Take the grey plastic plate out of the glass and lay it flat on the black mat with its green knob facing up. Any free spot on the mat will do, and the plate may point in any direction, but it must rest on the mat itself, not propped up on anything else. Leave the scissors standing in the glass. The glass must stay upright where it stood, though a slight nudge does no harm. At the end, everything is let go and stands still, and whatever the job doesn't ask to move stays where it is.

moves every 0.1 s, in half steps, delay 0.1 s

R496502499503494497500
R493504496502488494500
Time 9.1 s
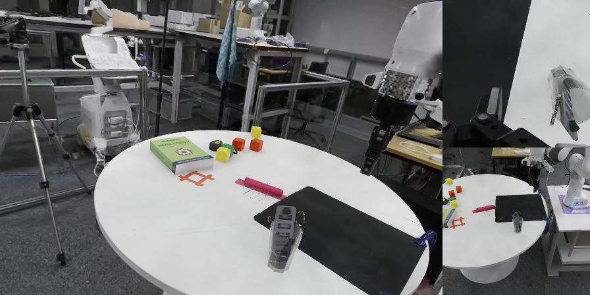C523 R589569400493600502444498417086e696467348

R483510493506474487500
R474512490511462481500
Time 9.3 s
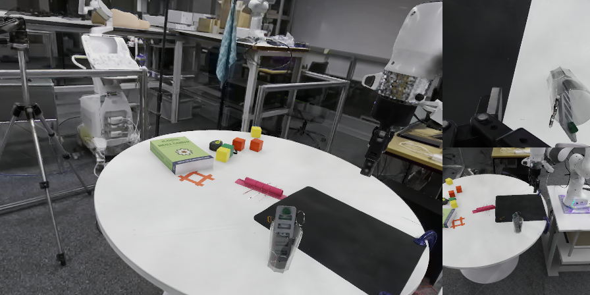C523 R589569399494600502446499416086e695467348

R464514490513454476500
R460512488512452474500
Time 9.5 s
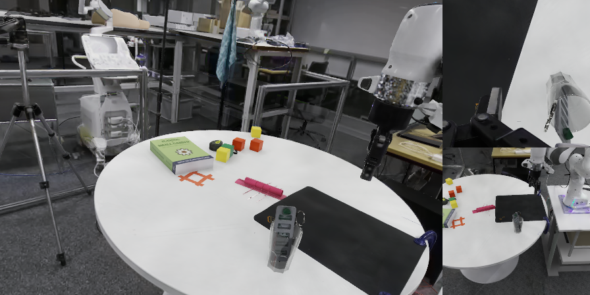C523 R588571398497600505453504412086e693467349

R458512490512450471500
R458512493511450470500
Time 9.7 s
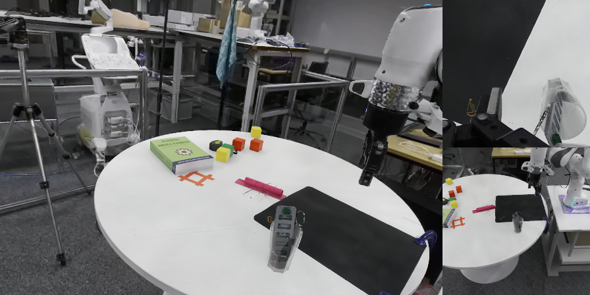C523 R586572397502600509465509407086e690466351

R458512493511450470500
R457510494511450470500
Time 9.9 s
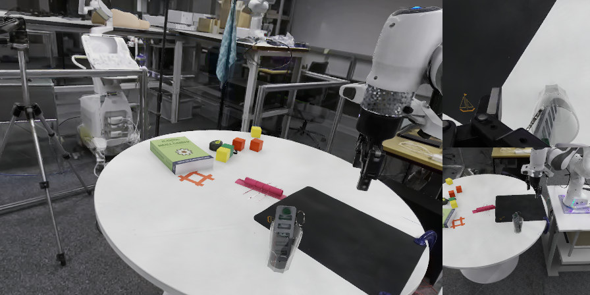C523 R583574396507599513477515404086e685466353

R457510494512450471500
R457510494512450471500
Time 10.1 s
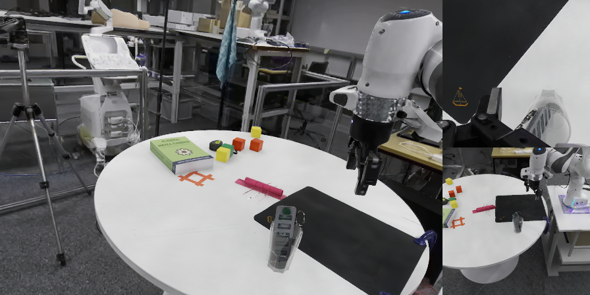C523 R580575394513597519493520402086e680466356

R457510494512450471500
R457510494512452471500
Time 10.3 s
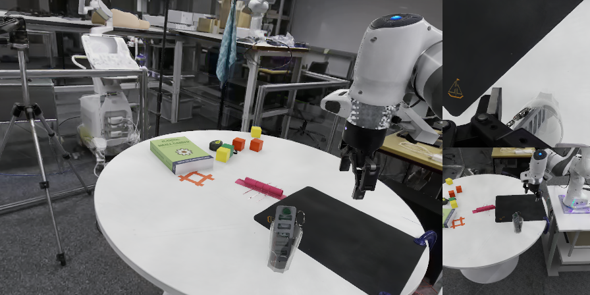C523 R578577394516596523504523403086e676466357

R457510494512452471493
R457508494514452469493
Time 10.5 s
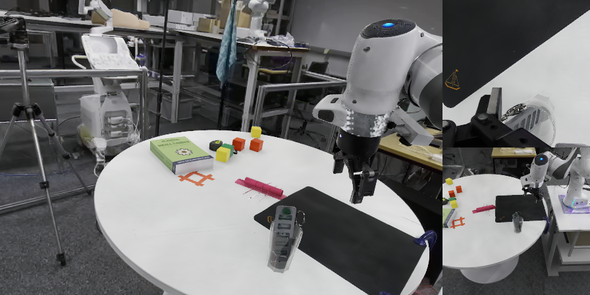C523 R576578393519594528517525405085e672466359

R456508496514450469493
R454510495514450469500
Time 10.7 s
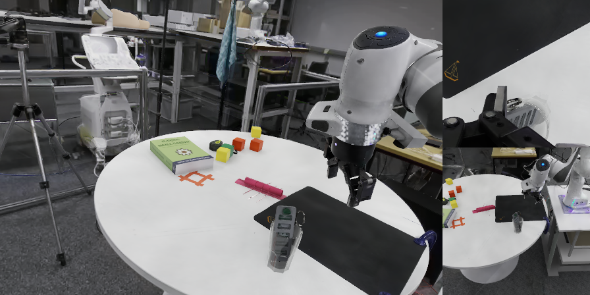C523 R574579392521592534530527409079e668467361

R454510495512452471500
R454510497514452472500
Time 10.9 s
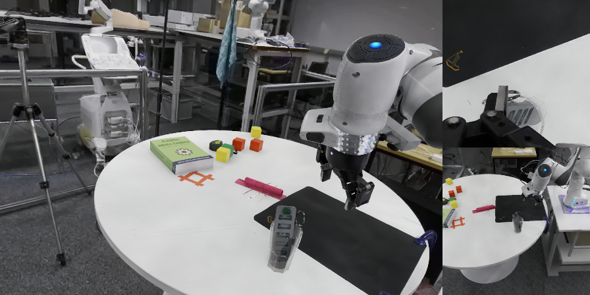C523 R571581391522589540543528414078e664468362

R454510497514452472495
R456510499515452471495
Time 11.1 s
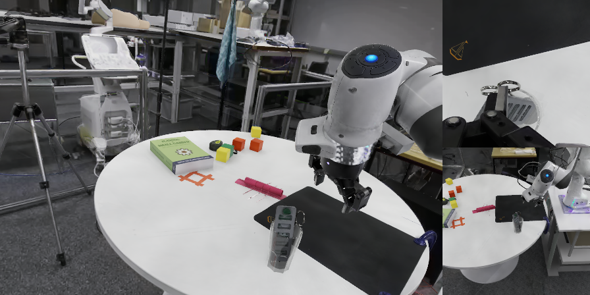C523 R568583390522585547558527423077e659470364

R454510497515452471494
R453512499515452471500
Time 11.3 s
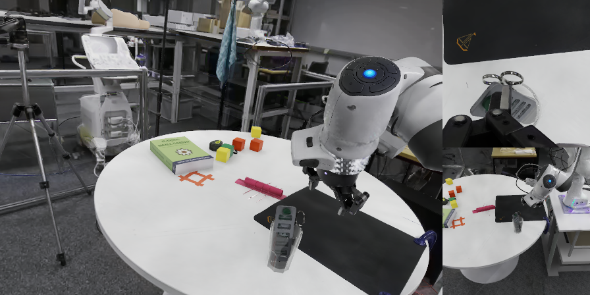C523 R566584390522583551566526430072e656471364

R453512499514452472500
R453512502514452472500
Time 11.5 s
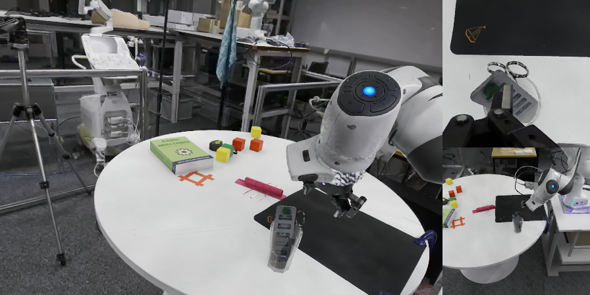C523 R563586389520579558578523442071e652472365

R455512503517452472500
R456512504517452472500
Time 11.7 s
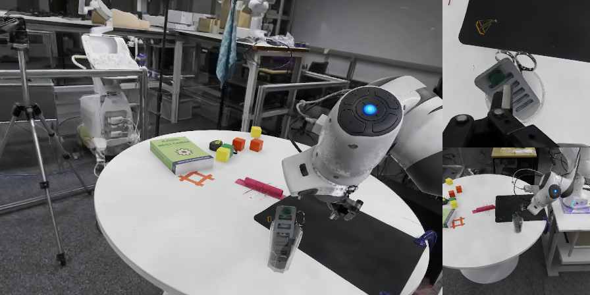C523 R561588389518577562584520450071e650473365

R457516507517454472494
R458516508517454472494
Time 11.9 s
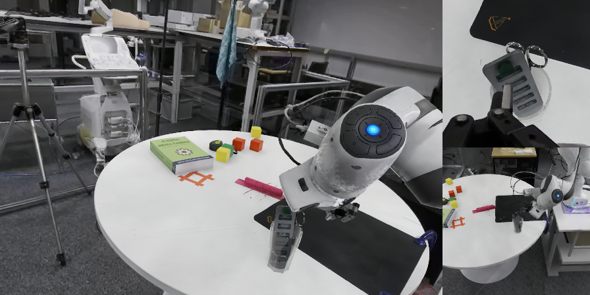C523 R558590389514573567592515465069e646475366

R467508508513468479495
R471506512511470481500
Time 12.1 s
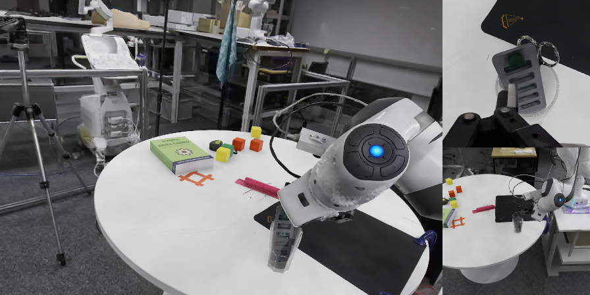C523 R556592389511570571596511475064e644476366

R473504513510470482500
R473502516512470484500
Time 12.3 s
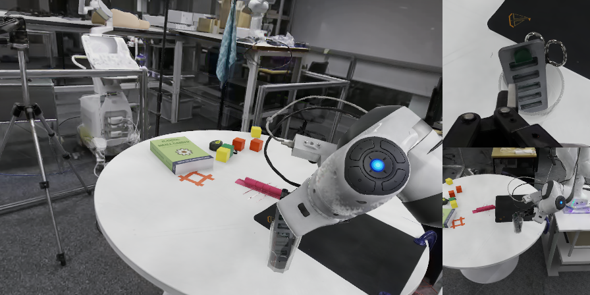C523 R555593390509568572598508480064e643477366

R479500511508478488500
R484502512508480488500
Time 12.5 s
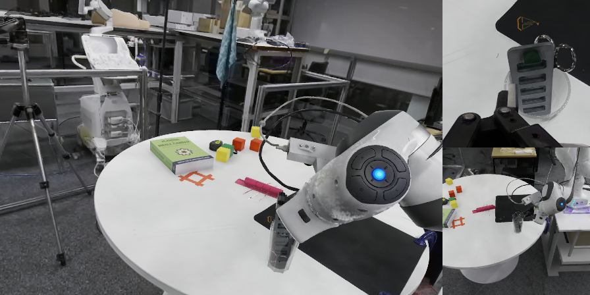C523 R554594391507566574599505486064e642478366

R487504512508478488500
R488506516508476488500
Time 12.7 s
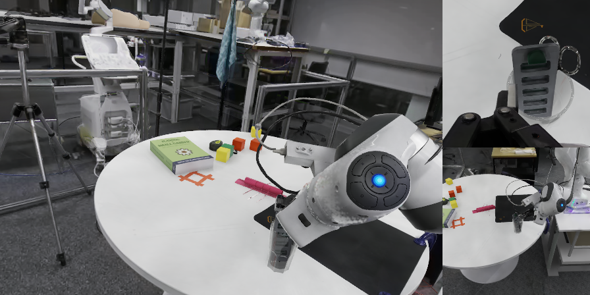C523 R553594391506565575600502491064e642478367

R490508518508474488500
R491506513505480491500
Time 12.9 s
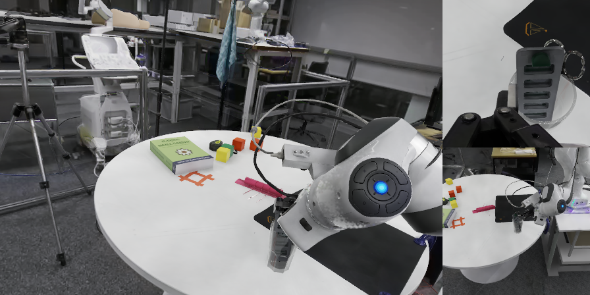C523 R553595392504564577600499496064e641478367

R492502509504486495500
R492498506501490498500
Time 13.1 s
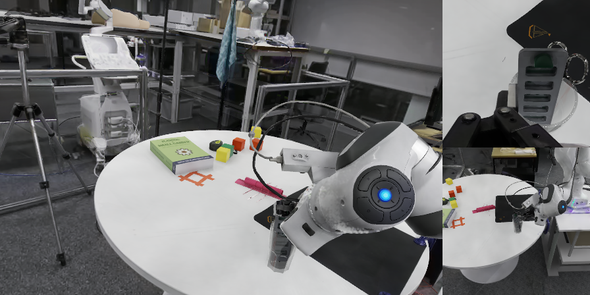C523 R553596393502562578600497500064e641478367

R490498505501492498500
R490496505500494500500
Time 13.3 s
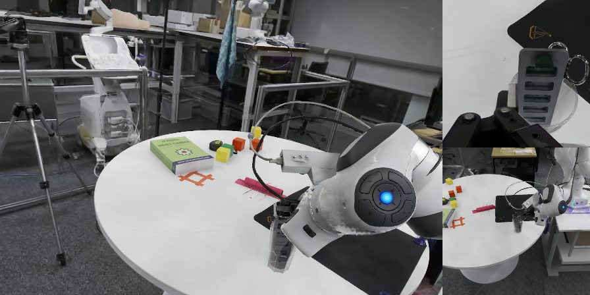C523 R553596393501562578600496501064e641478367

R492496506
R493496505
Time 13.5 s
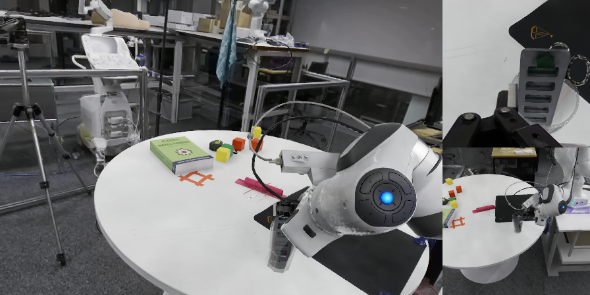C523 R552596393501562578600496502064e641478367

R497496503
R499496502
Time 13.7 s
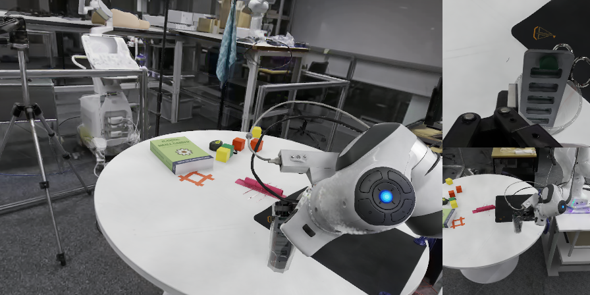C523 R552596394500562578600496503064e641478367

R500496500
R501496498
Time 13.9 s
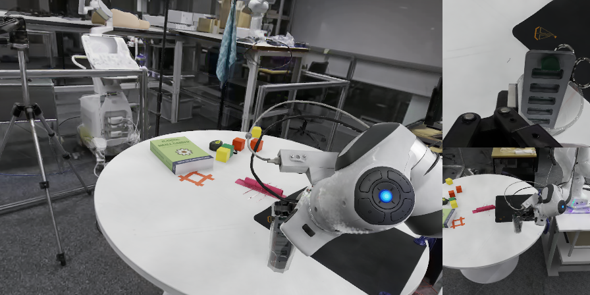C523 R551596393500562578600496503064e641478367

R501496498
R503496500
R502496501
R502496501
hold
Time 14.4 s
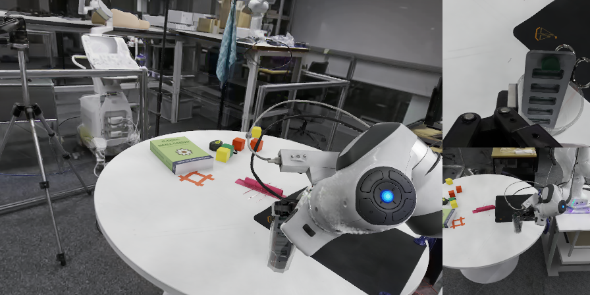C523 R551596394500562578600496503064e641478367

hold
hold
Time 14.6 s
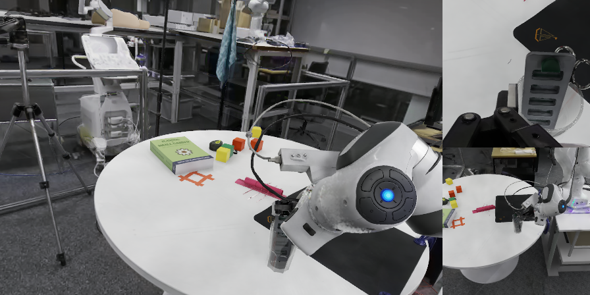C523 R551595394499562578600497503064e641478367

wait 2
R500516521511502502492
R500526540520504504492
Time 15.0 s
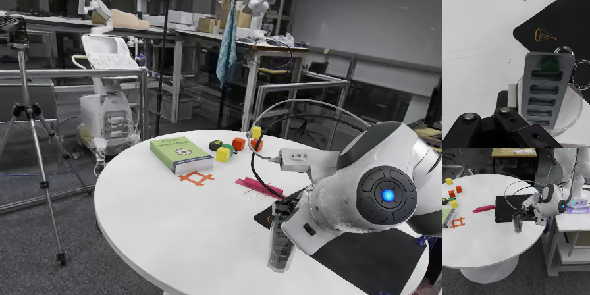C523 R552595394499562579600496504062e641478367

R499536550524506505494
R500542548523508504500
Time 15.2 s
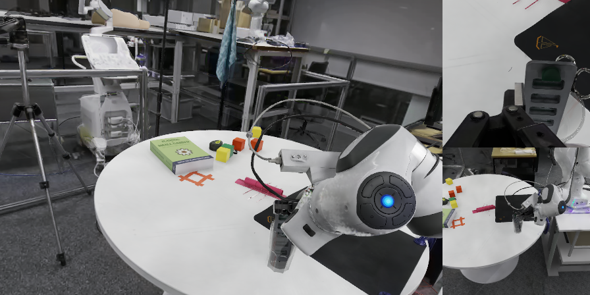C523 R552596397498558581600497504056e640479367

R498540538517508505500
R494532532513508503500
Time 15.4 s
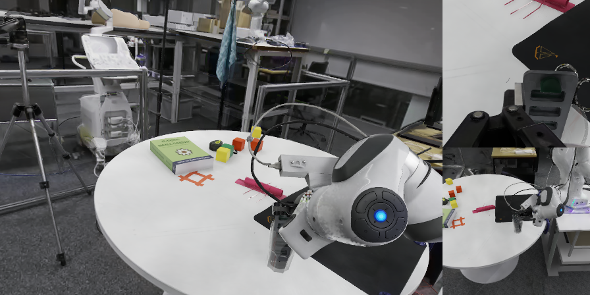C523 R552599401498555584600497504056e638480368

R490522526512508505500
R489516522512506505500
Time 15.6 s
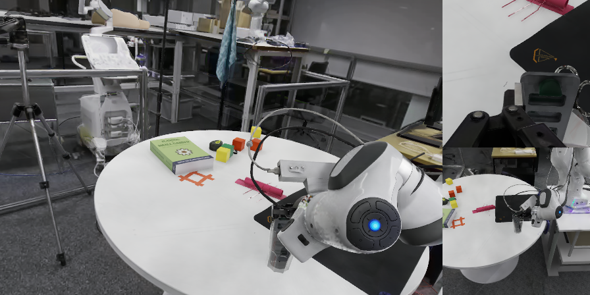C523 R553601403499553585600497503056e637482368

R487514518509506505500
R488516516507506504500
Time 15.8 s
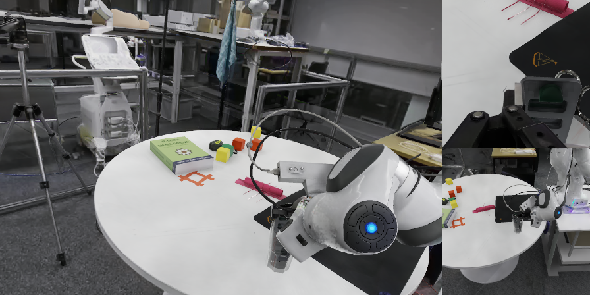C523 R553602405499552586600497503056e636482369

R488516516507506504500
R487516518506506505500
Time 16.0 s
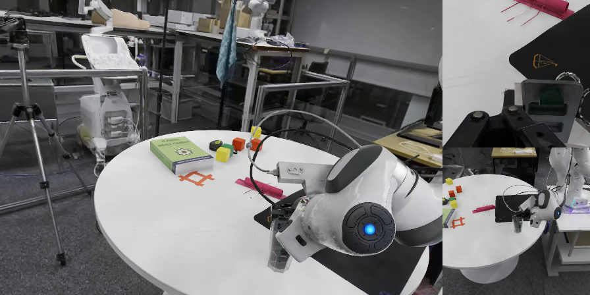C523 R553602406499551586600497503056e635482369

R487514512506506505500
R488514508505506504500
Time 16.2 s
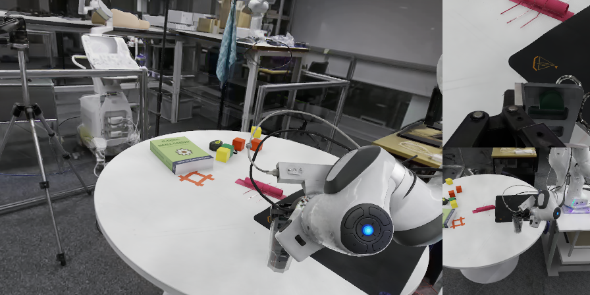C523 R553603407499551586600497503056e635483369

R486512504505506504500
R486510504505506504500
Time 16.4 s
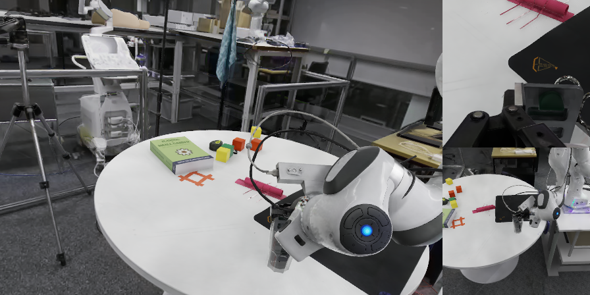C523 R553603407499551586600497503056e635483369

R486510504505506504500
R486510504505506504500
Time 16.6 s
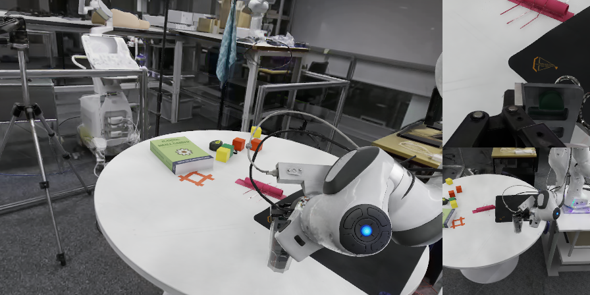C523 R553603407499551586600497503056e635483369

R489510504503506503500
R492508501
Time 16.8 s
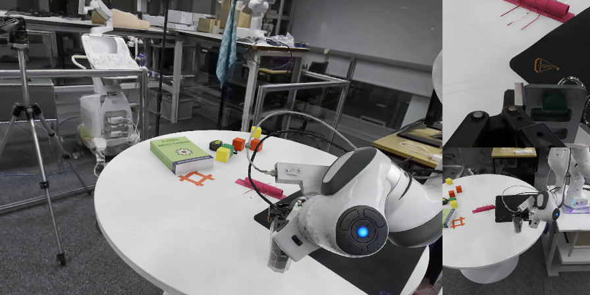C523 R552603408499550587600498502056e634484370

R496504499
hold
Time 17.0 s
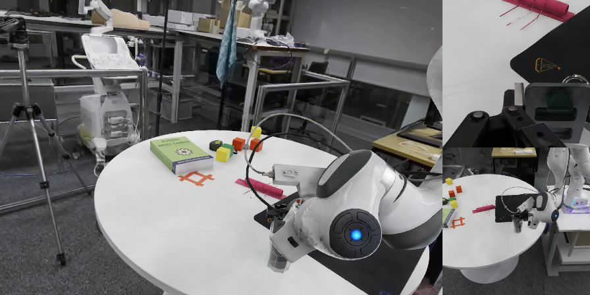C523 R551605408501549587600499500056e632485370

R500496497
R503494497
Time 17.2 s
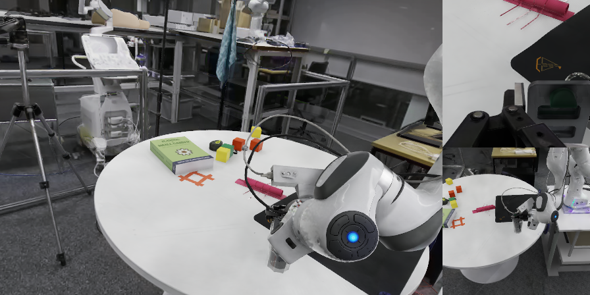C523 R551605408501549587600499500056e632486370

R503496500
R503496500
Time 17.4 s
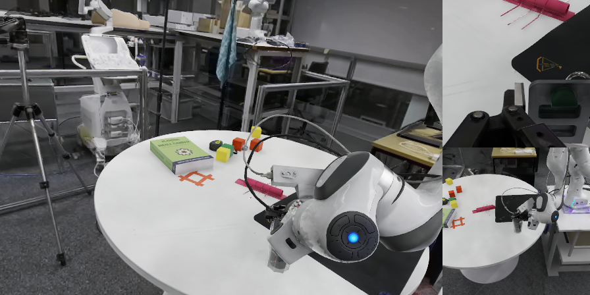C523 R551605407501549587600499500056e632486370

R504496501
R504496501
R504496501
R504496501
R504496501500500500460
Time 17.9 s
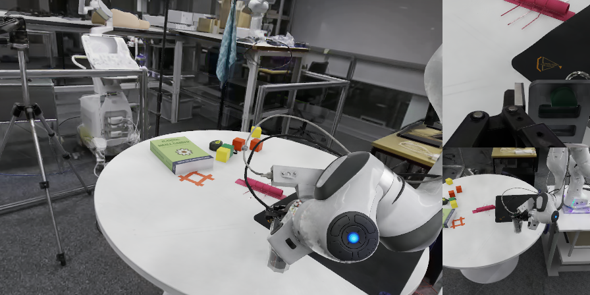C523 R551605407501549587600499500056e632486370

R504496501500500500460
R504496501500500500460
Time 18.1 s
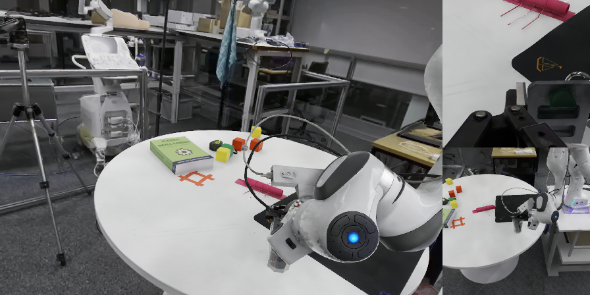C523 R551604407501549587600499500050e632486370

R504498501500498500460
R504498501500498500460
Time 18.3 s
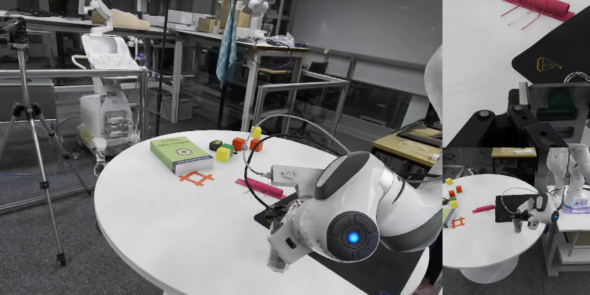C523 R551604407501549587600499500050e632486370

R504498501500500500460
hold
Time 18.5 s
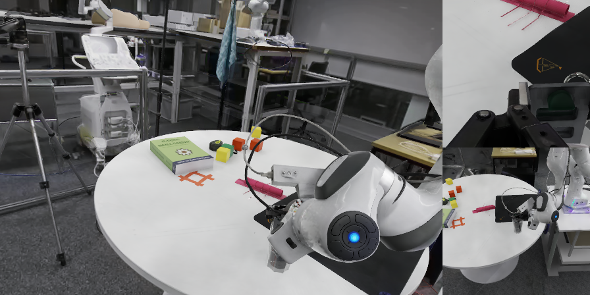C523 R551604408501549587600499500050e632485370

hold
hold
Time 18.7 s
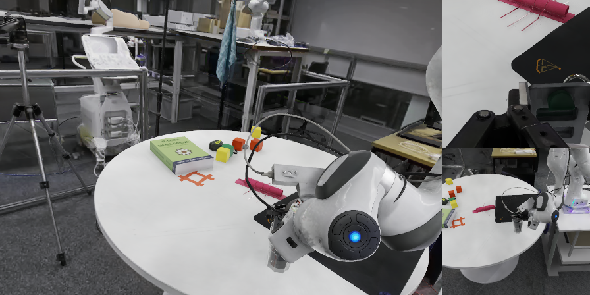C523 R551604408500549587600499500050e632485370

hold
R501500498
R501494498
R503488500
R503484500
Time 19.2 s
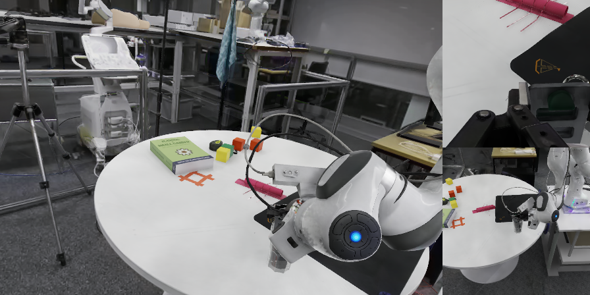C523 R552603408501549587600499500050e632485370

R504476498
R503472497
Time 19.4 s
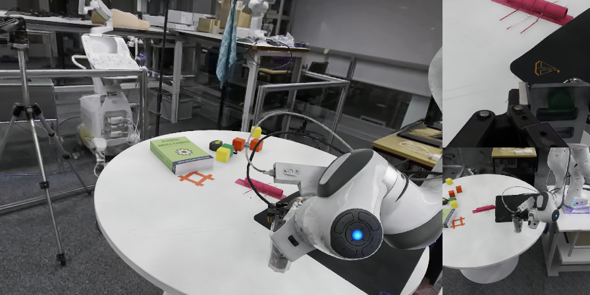C523 R552602408500549587600499500050e633484370

R503466497
R504460495
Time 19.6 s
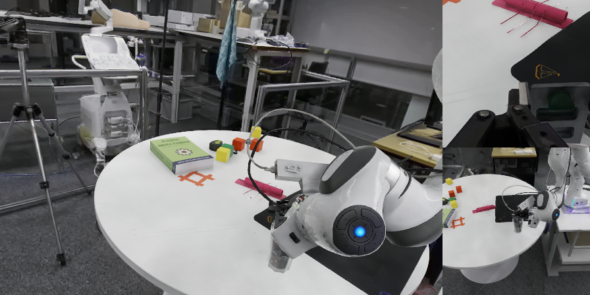C523 R552600408500548588600500500050e634483370

R507452495
R508446494495500496490
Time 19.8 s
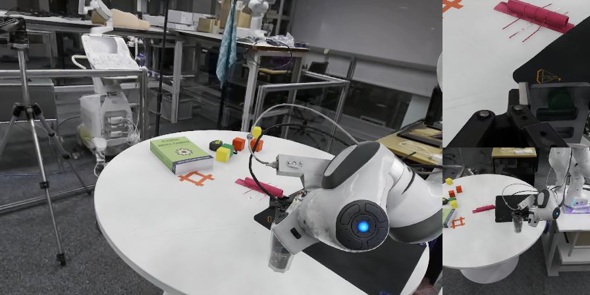C523 R552598408499548588600501501050e636482369

R510434495495500496490
R510424495497500495490
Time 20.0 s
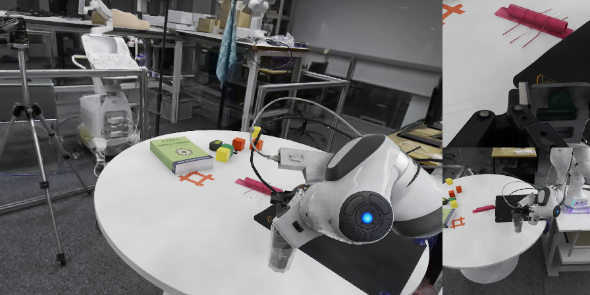C523 R552592408499547588600501501050e639480368

R510412495495500493490
R509402492494500495490
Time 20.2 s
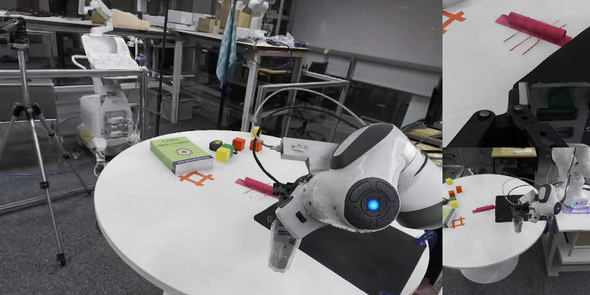C523 R552588408499547588600501501050e642478367

R509396492494502495490
R509394492495502496490
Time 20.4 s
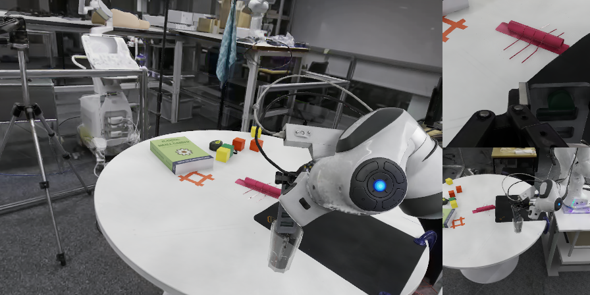C523 R552579408499548588600501501050e647475366

R508408494497500495490
R508420494497500495490
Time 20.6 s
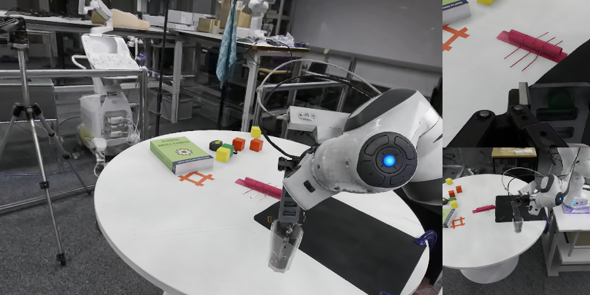C523 R552573408498548588600502501050e651473364

R510452495495502493490
R510476495495502493490
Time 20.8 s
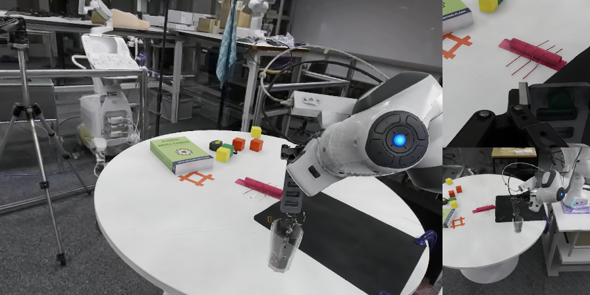C523 R552566408498548588600502501050e654471363

R508494494495502493490
R505504494495502493490
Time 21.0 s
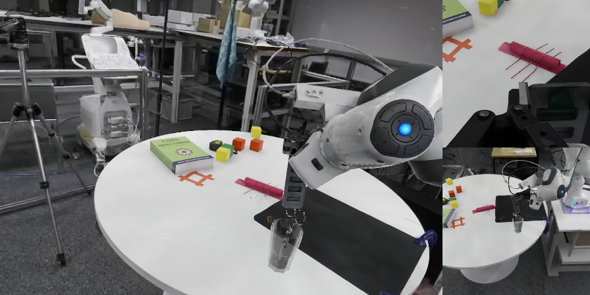C523 R552564408498548588600502501050e656471363

R504506493495502493490
R502504494495502493490
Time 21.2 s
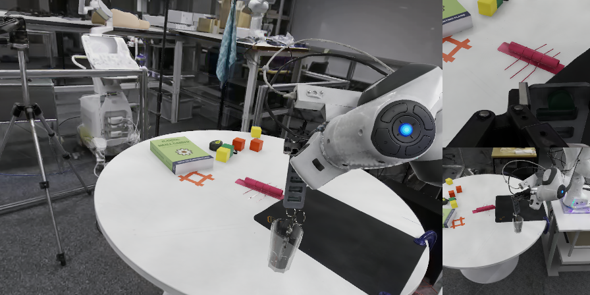C523 R553564408498548588600501501050e656471362

R500500494497502495490
R497498497
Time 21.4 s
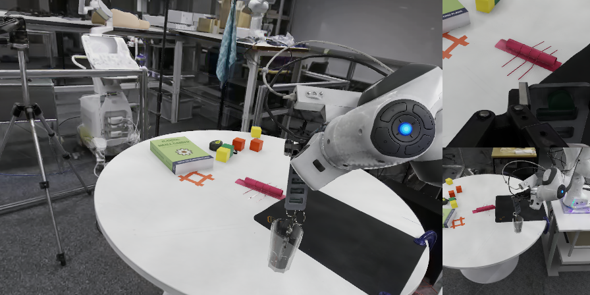C523 R553565408499549587600500501050e656471362

R494496498
R493496499
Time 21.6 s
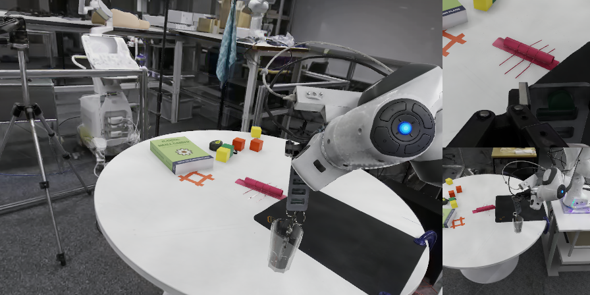C523 R554565408500549587600499501050e656471362

R494498500
R494502500
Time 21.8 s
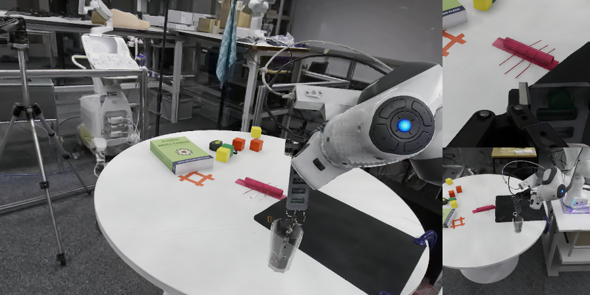C523 R553564407500549587600499501050e656471362

R497504500
R497504500
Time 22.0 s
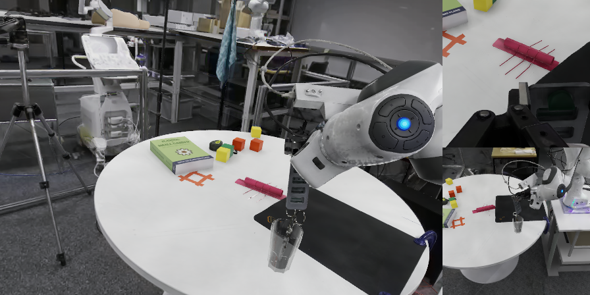C523 R553564408500549587600499501050e656471362

R497506500
R508504509493500499490
R517502517489498498490
R536500537474494496490
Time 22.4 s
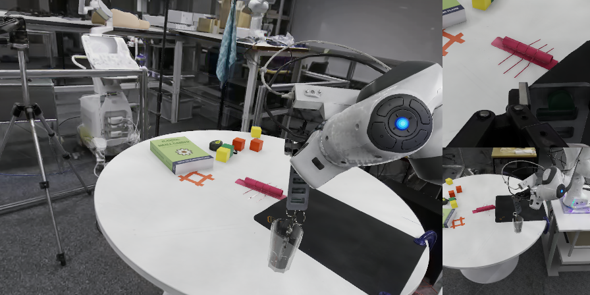C523 R554565408501550587600498500050e656471363

R553498552463490497490
R554492547470488501490
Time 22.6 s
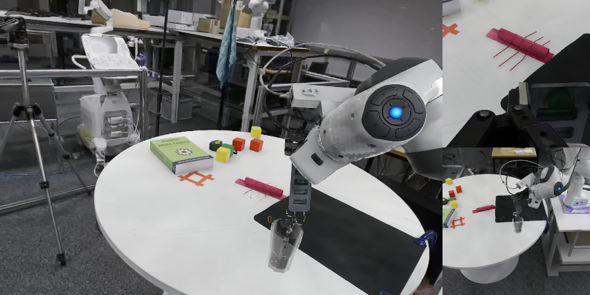C523 R555566411503558581600495500050e659470363

R568492549470488501490
R578502542466486499490
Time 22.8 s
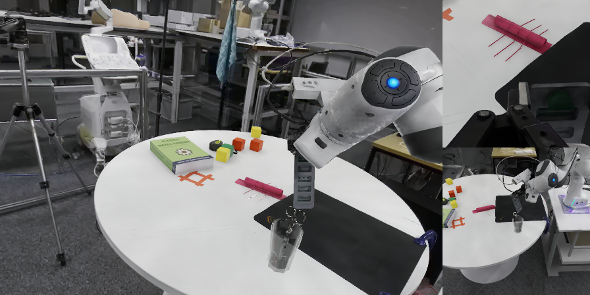C523 R558565415502563578600494502050e663468363

R567506530472486499490
R570512535469486499490
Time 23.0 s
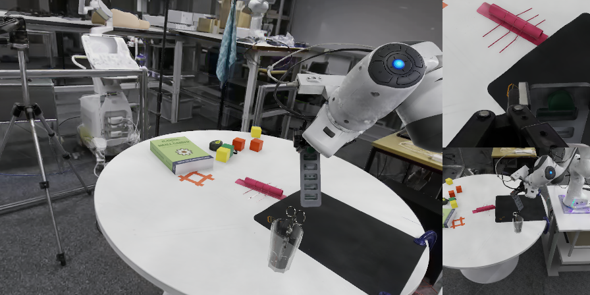C523 R563566420502571571600493505050e669467362

R573522538463486500490
R562522530469488499490
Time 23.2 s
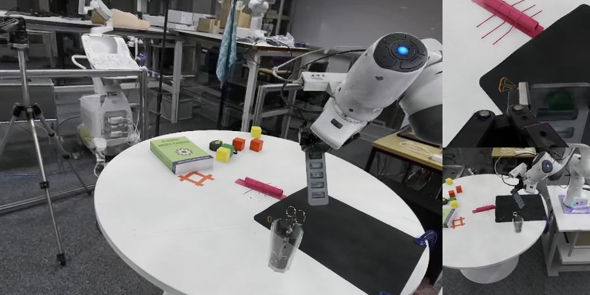C523 R566567422502575567599492507050e672466361

R563530534467488501490
R562538533463486500490
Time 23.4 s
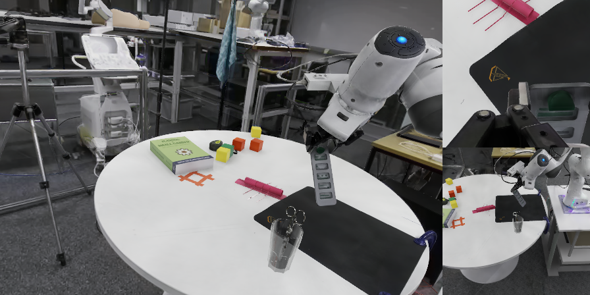C523 R571569426502580560599491509050e674466362

R550534522469488502490
R551542526469488502490
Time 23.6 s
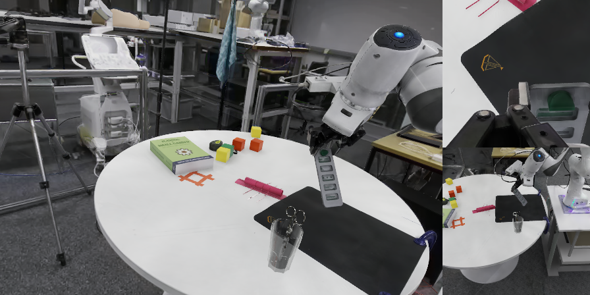C523 R575572429503587550599490513050e676466362

R550552525465488501490
R541546517472490502490
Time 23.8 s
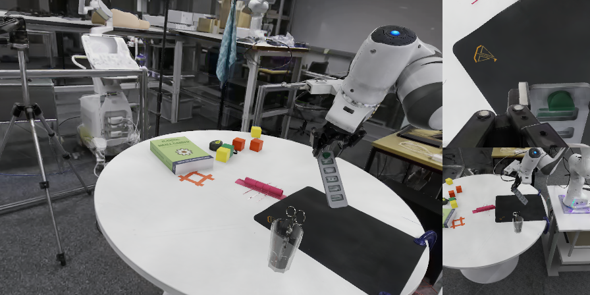C523 R578575431503589545598489515050e676466363

R538556520469490502490
R535570520465488501490
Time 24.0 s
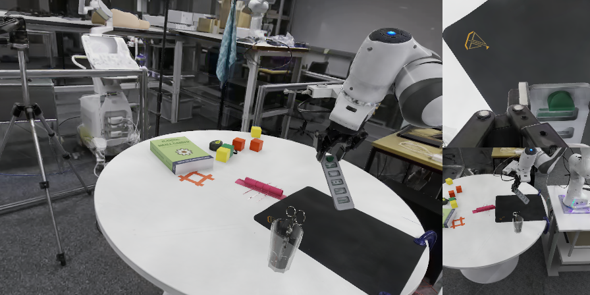C523 R581578433503593537598490518050e677466365

R525562517470490501490
R524572521469490502490
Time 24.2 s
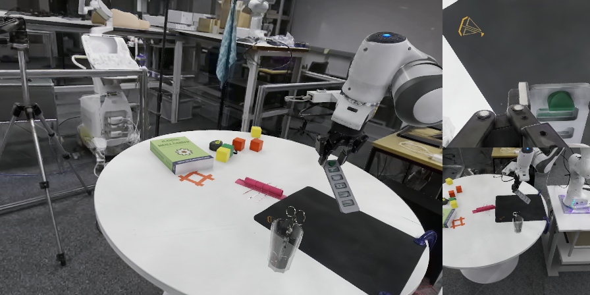C523 R584582434504596528597490521050e676466366

R521578521466490499490
R513564519473492500490
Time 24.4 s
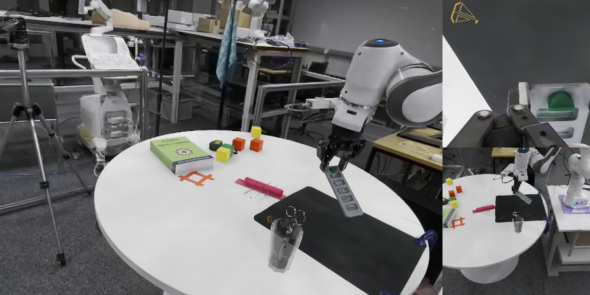C523 R587587435504598520597491524050e673466369

R510570525472492499490
R509578526467490498490
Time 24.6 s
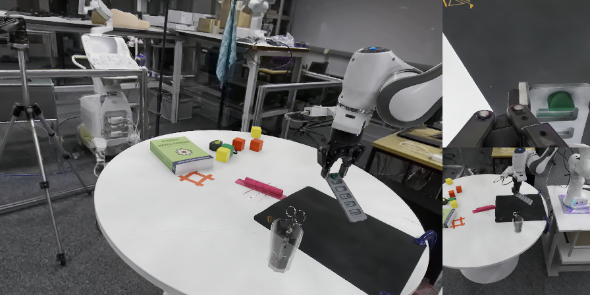C523 R589594436505599510596492527050e669468372

R507564522472492499490
R510572525470492495490
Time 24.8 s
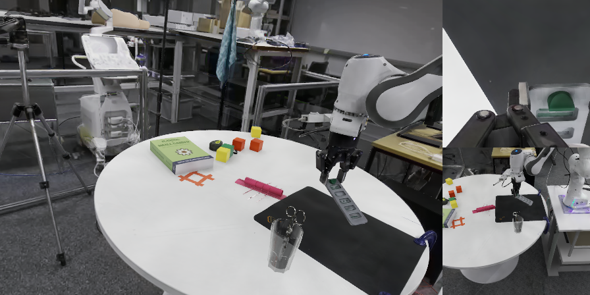C523 R589598437505600503596494529050e666469375

R513578522466492494490
R508564518471494493490
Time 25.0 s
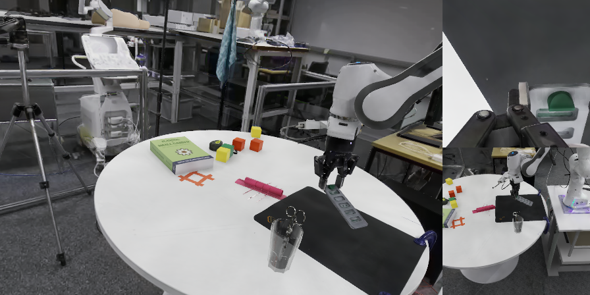C523 R590603438506600495595496531050e662470378

R507572519470492495490
R508580518468492494490
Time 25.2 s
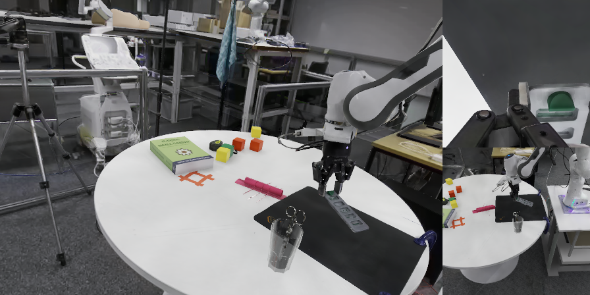C523 R591608438508599487594497533050e658473383

R507570514471494493490
R505578515478496494490e461550575
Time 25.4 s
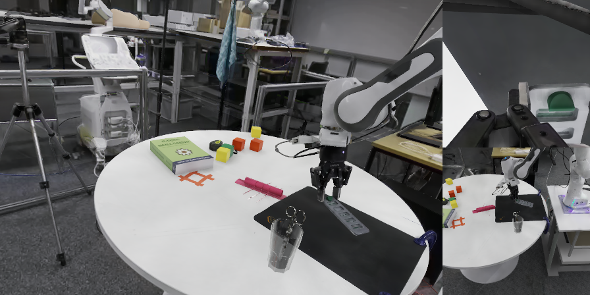C523 R592615439510597478593498536050e653477388

R504584514484496497490e471550576
R505584512489498498490
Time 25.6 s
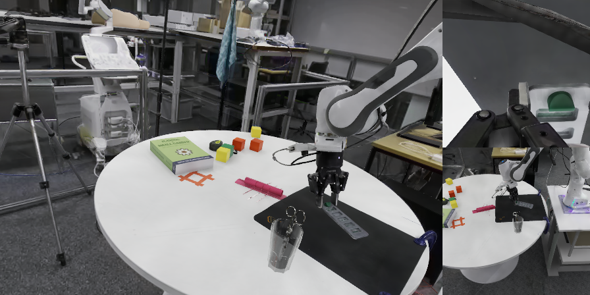C523 R592621439511596473593500537050e650480393

R508566515493498499490
R505558518
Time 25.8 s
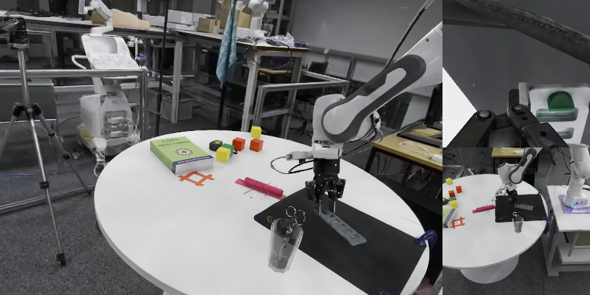C523 R593627439512594469593500537050e648484398

R501550517e501528544
R500544516e509524545
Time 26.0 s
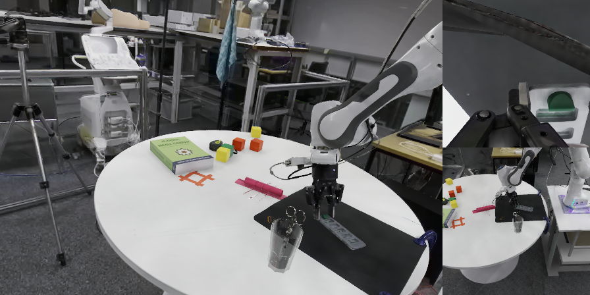C523 R593630439512594467593501537050e647486401

R504540517506498500490
R507536519507502498490
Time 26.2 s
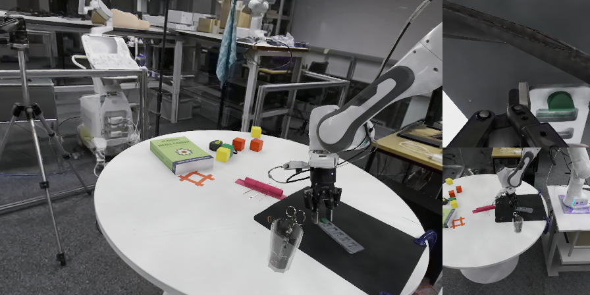C523 R592633439511594467592502538050e648488404

R505532518508502497490
R505528515510502498490e515516532
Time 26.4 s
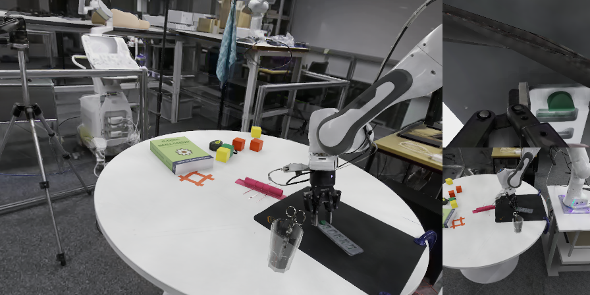C523 R593635439511593466592503538050e648489406

R504526514510502498490e521514534
R505526515510502498490
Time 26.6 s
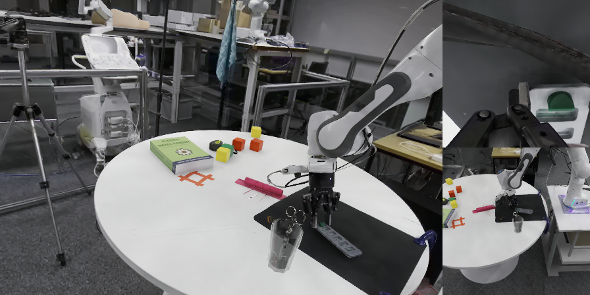C523 R592636439512594467592502539050e648490407

R508524518507504498490
R508520515507502498490
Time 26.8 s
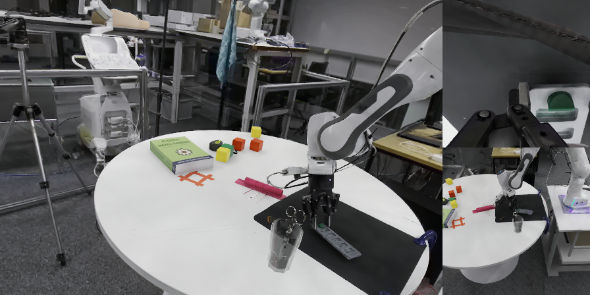C523 R593638439512594467592502539050e650491409

R505514512508502497490e508508515
R504510511510502498490e509504511
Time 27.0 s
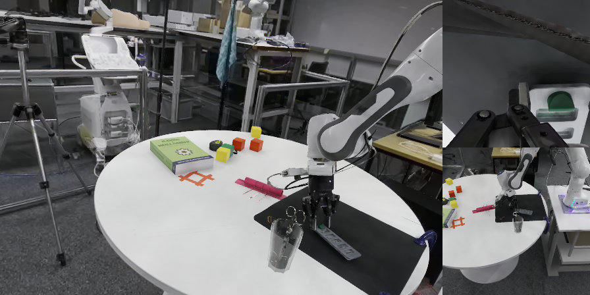C523 R593639440512593466592502539050e650492410

R504508511510502498490
R505508512508502499490
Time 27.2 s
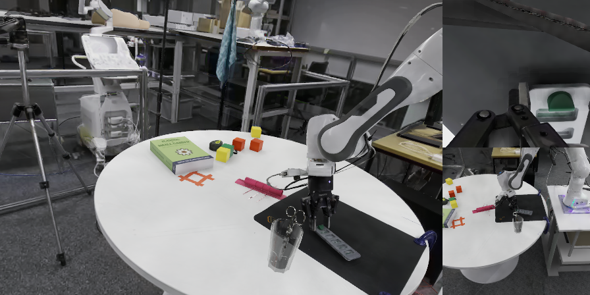C523 R592639439512594467592502539050e650492411

R508508512507502498490
R506506508507502498490
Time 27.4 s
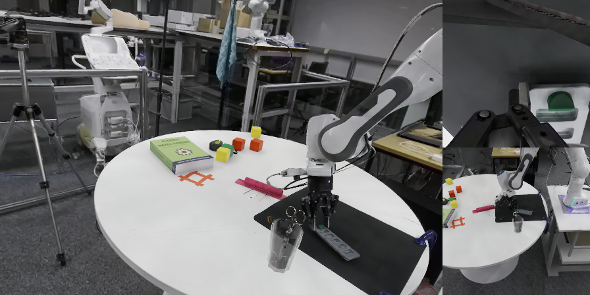C523 R592639441512594468592501538050e651492411

R506504502
R504502498
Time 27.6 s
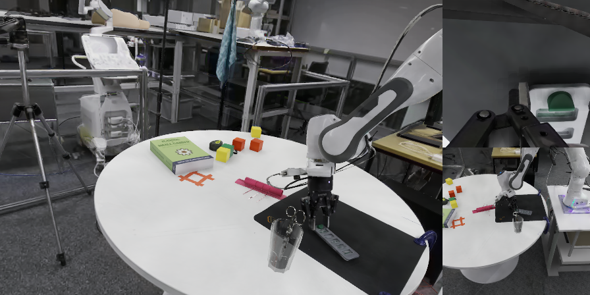C523 R592640441512594469593501538050e651492412

R505500497
R505498497
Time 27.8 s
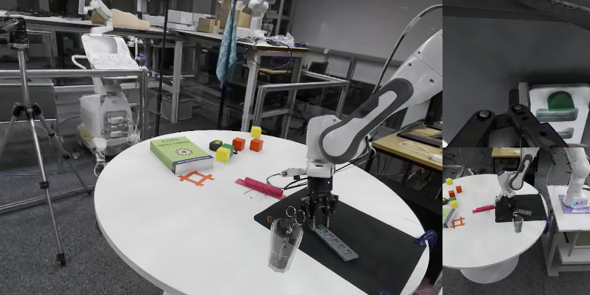C523 R592640441512595470593500538050e651492412

R504498498
R503496500
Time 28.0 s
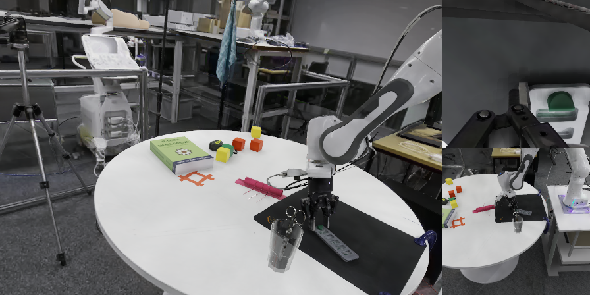C523 R593640441512595470593500538050e651492412

R503496500
R503496500
R503496500
R503496500
R503496500
R502496501500500500518
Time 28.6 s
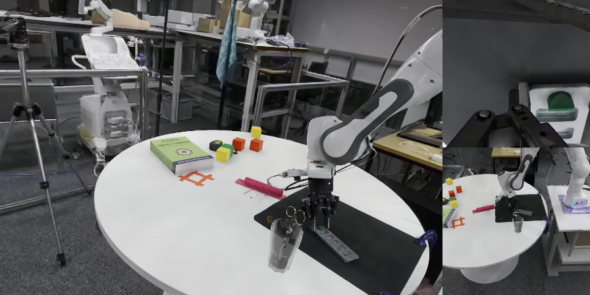C523 R593641441512595470593500538050e651492412

R502496501500500500518
R500496500500500500518
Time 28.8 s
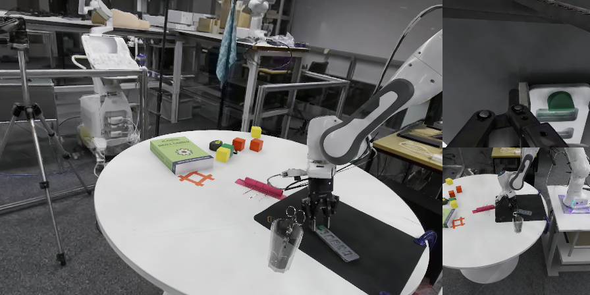C523 R593640441512595470593500538052e651492412

R501498498500500500513
hold
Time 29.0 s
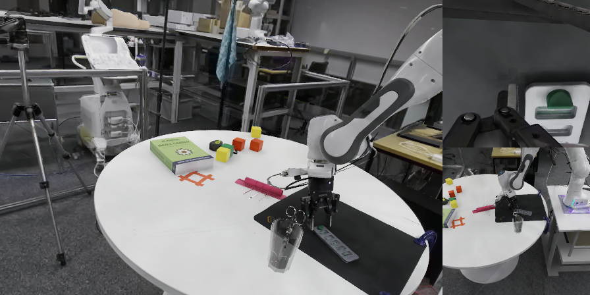C523 R593640441512595470593500538068e651492411

hold
hold
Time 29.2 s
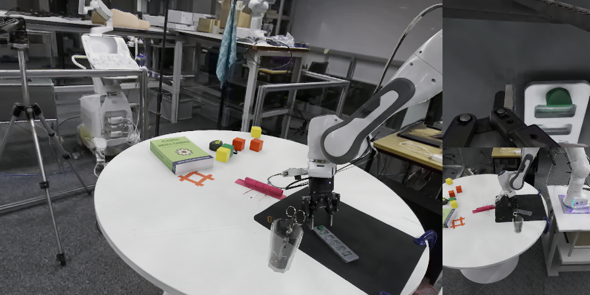C523 R593640441512595470593500538068e651492411

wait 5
R499488502500500500510
R497476503500500500510
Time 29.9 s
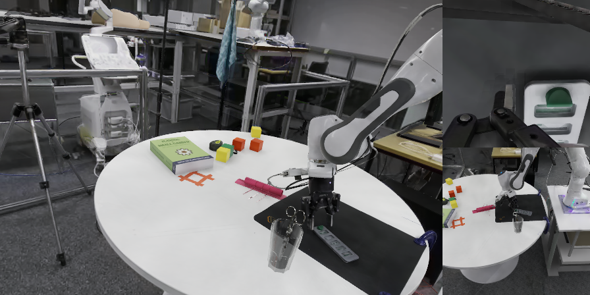C523 R593640441512595470593500538070e651491411

R496444505500500500516
R497416503498500499508e540462479
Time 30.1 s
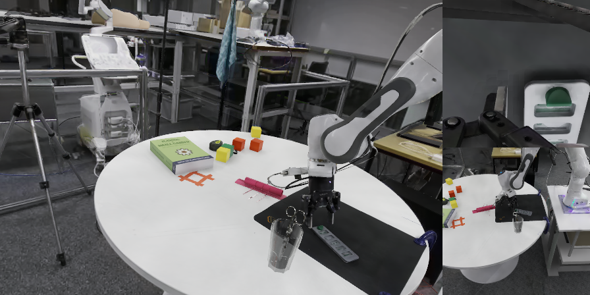C523 R593638442512595471593500538080e652490410

R499380502496500499506e552448465
R505356504
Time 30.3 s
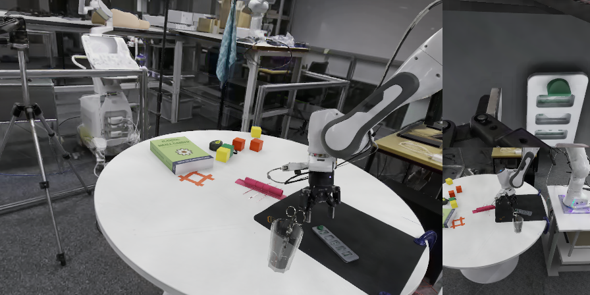C523 R591633442511595471593501538087e654489409

R509364508
R507380504
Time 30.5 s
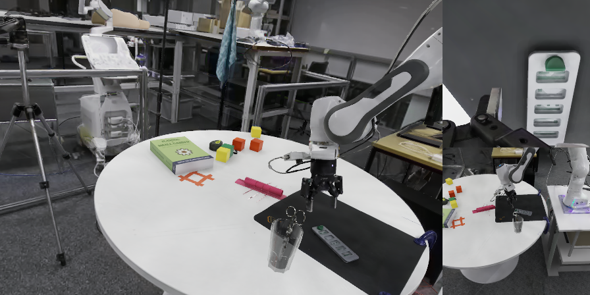C523 R592621444511595472592500538087e658483405

R502422494
R499458489e516488490
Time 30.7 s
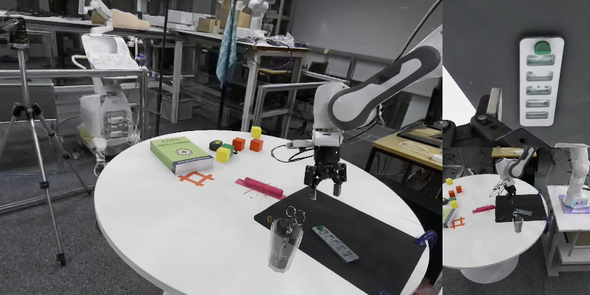C523 R592615444512595473592499538087e660481402

R498484487493502499500e509500505
R501498490493502499500
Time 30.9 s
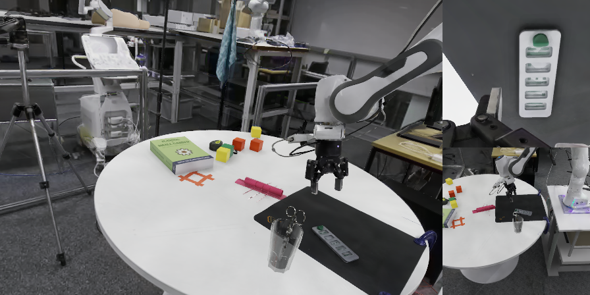C523 R592611444512596473592499539087e661479401

R502500491493502499500
R501500493494502498500
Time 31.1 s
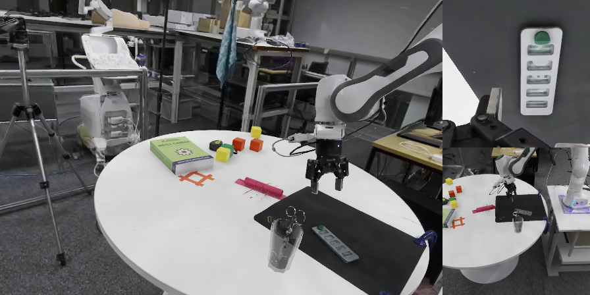C523 R592611444512595473592500538087e662479401

R497500495
R494500498
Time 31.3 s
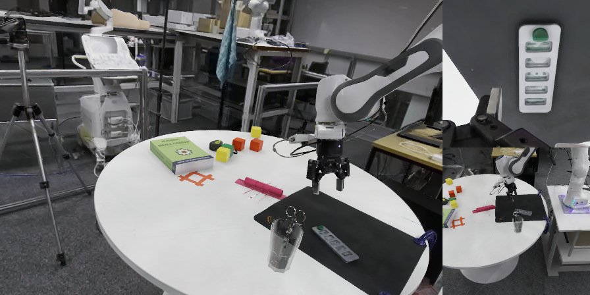C523 R593611443512595472592499538087e662479401

R493500499
R493500502
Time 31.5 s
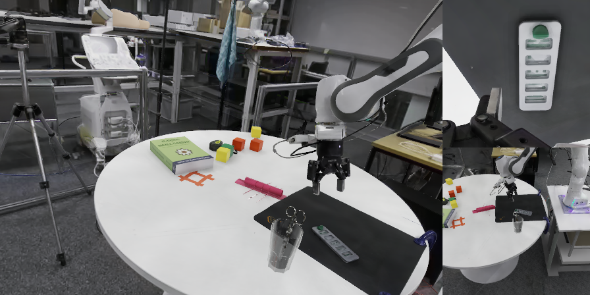C523 R593611443513595471592499538087e662479401

R493500505
R493500505
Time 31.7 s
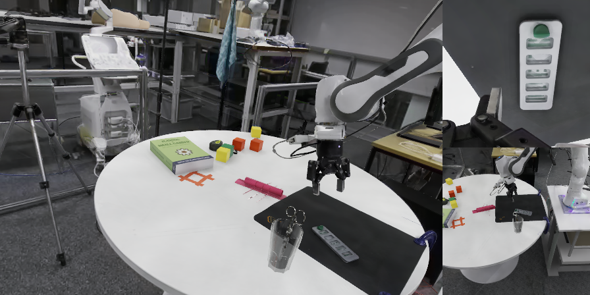C523 R593611443513595471593499538087e662479401

R495500503
hold
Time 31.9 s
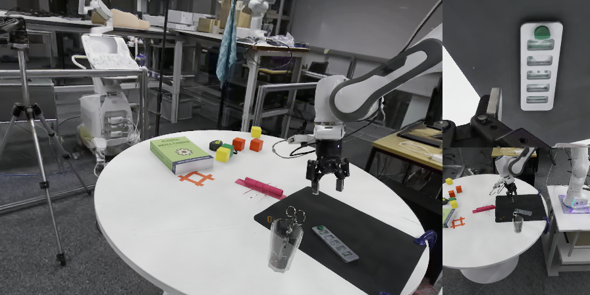C523 R592611443513595470593500538087e662480402

hold
hold
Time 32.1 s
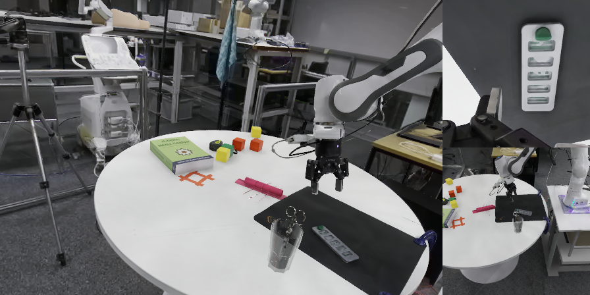C523 R592611443512595470593500538087e662480402

hold
hold
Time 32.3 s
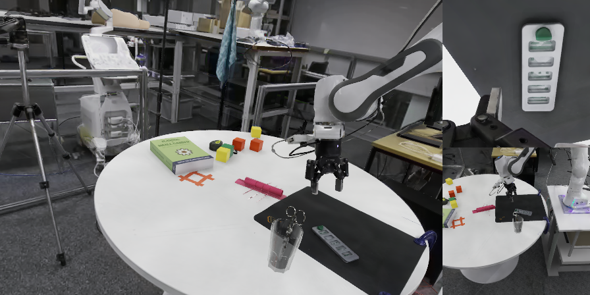C523 R592611443512595470593500538087e662480402

hold
hold
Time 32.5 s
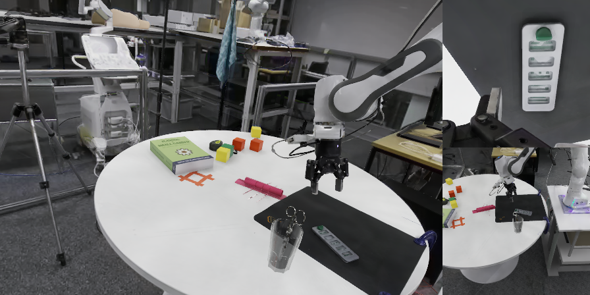C523 R592611443512595470593500537087e662480402

hold
hold
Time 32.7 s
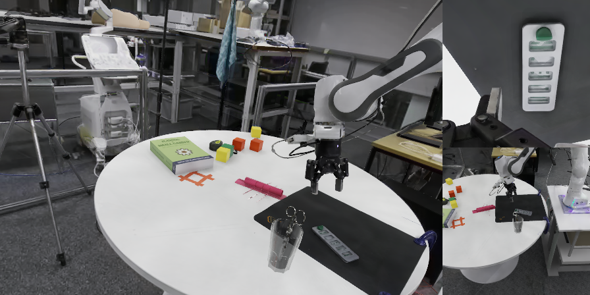C523 R592611443512595470593500537087e662480402

hold
hold
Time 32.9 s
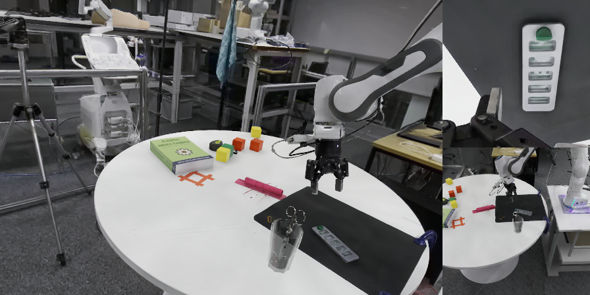C523 R592611443512595470593500537087e662480402

hold
hold
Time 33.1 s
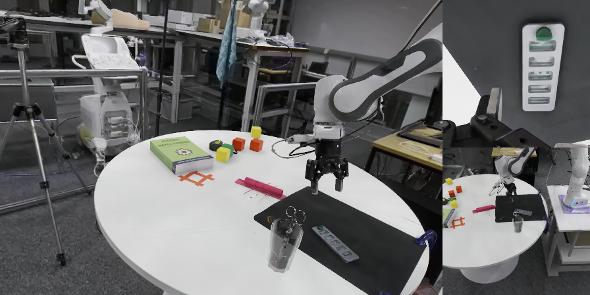C523 R592611443512595470593500537087e662480402

hold
hold
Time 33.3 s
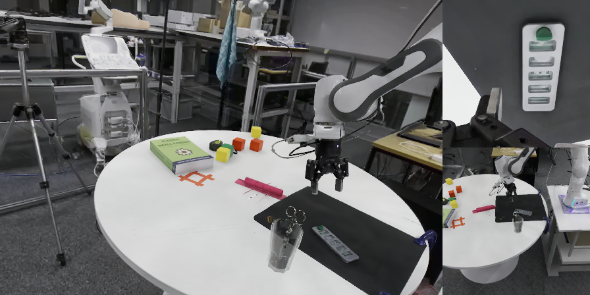C523 R592611443512595470593500537087e662480402

done
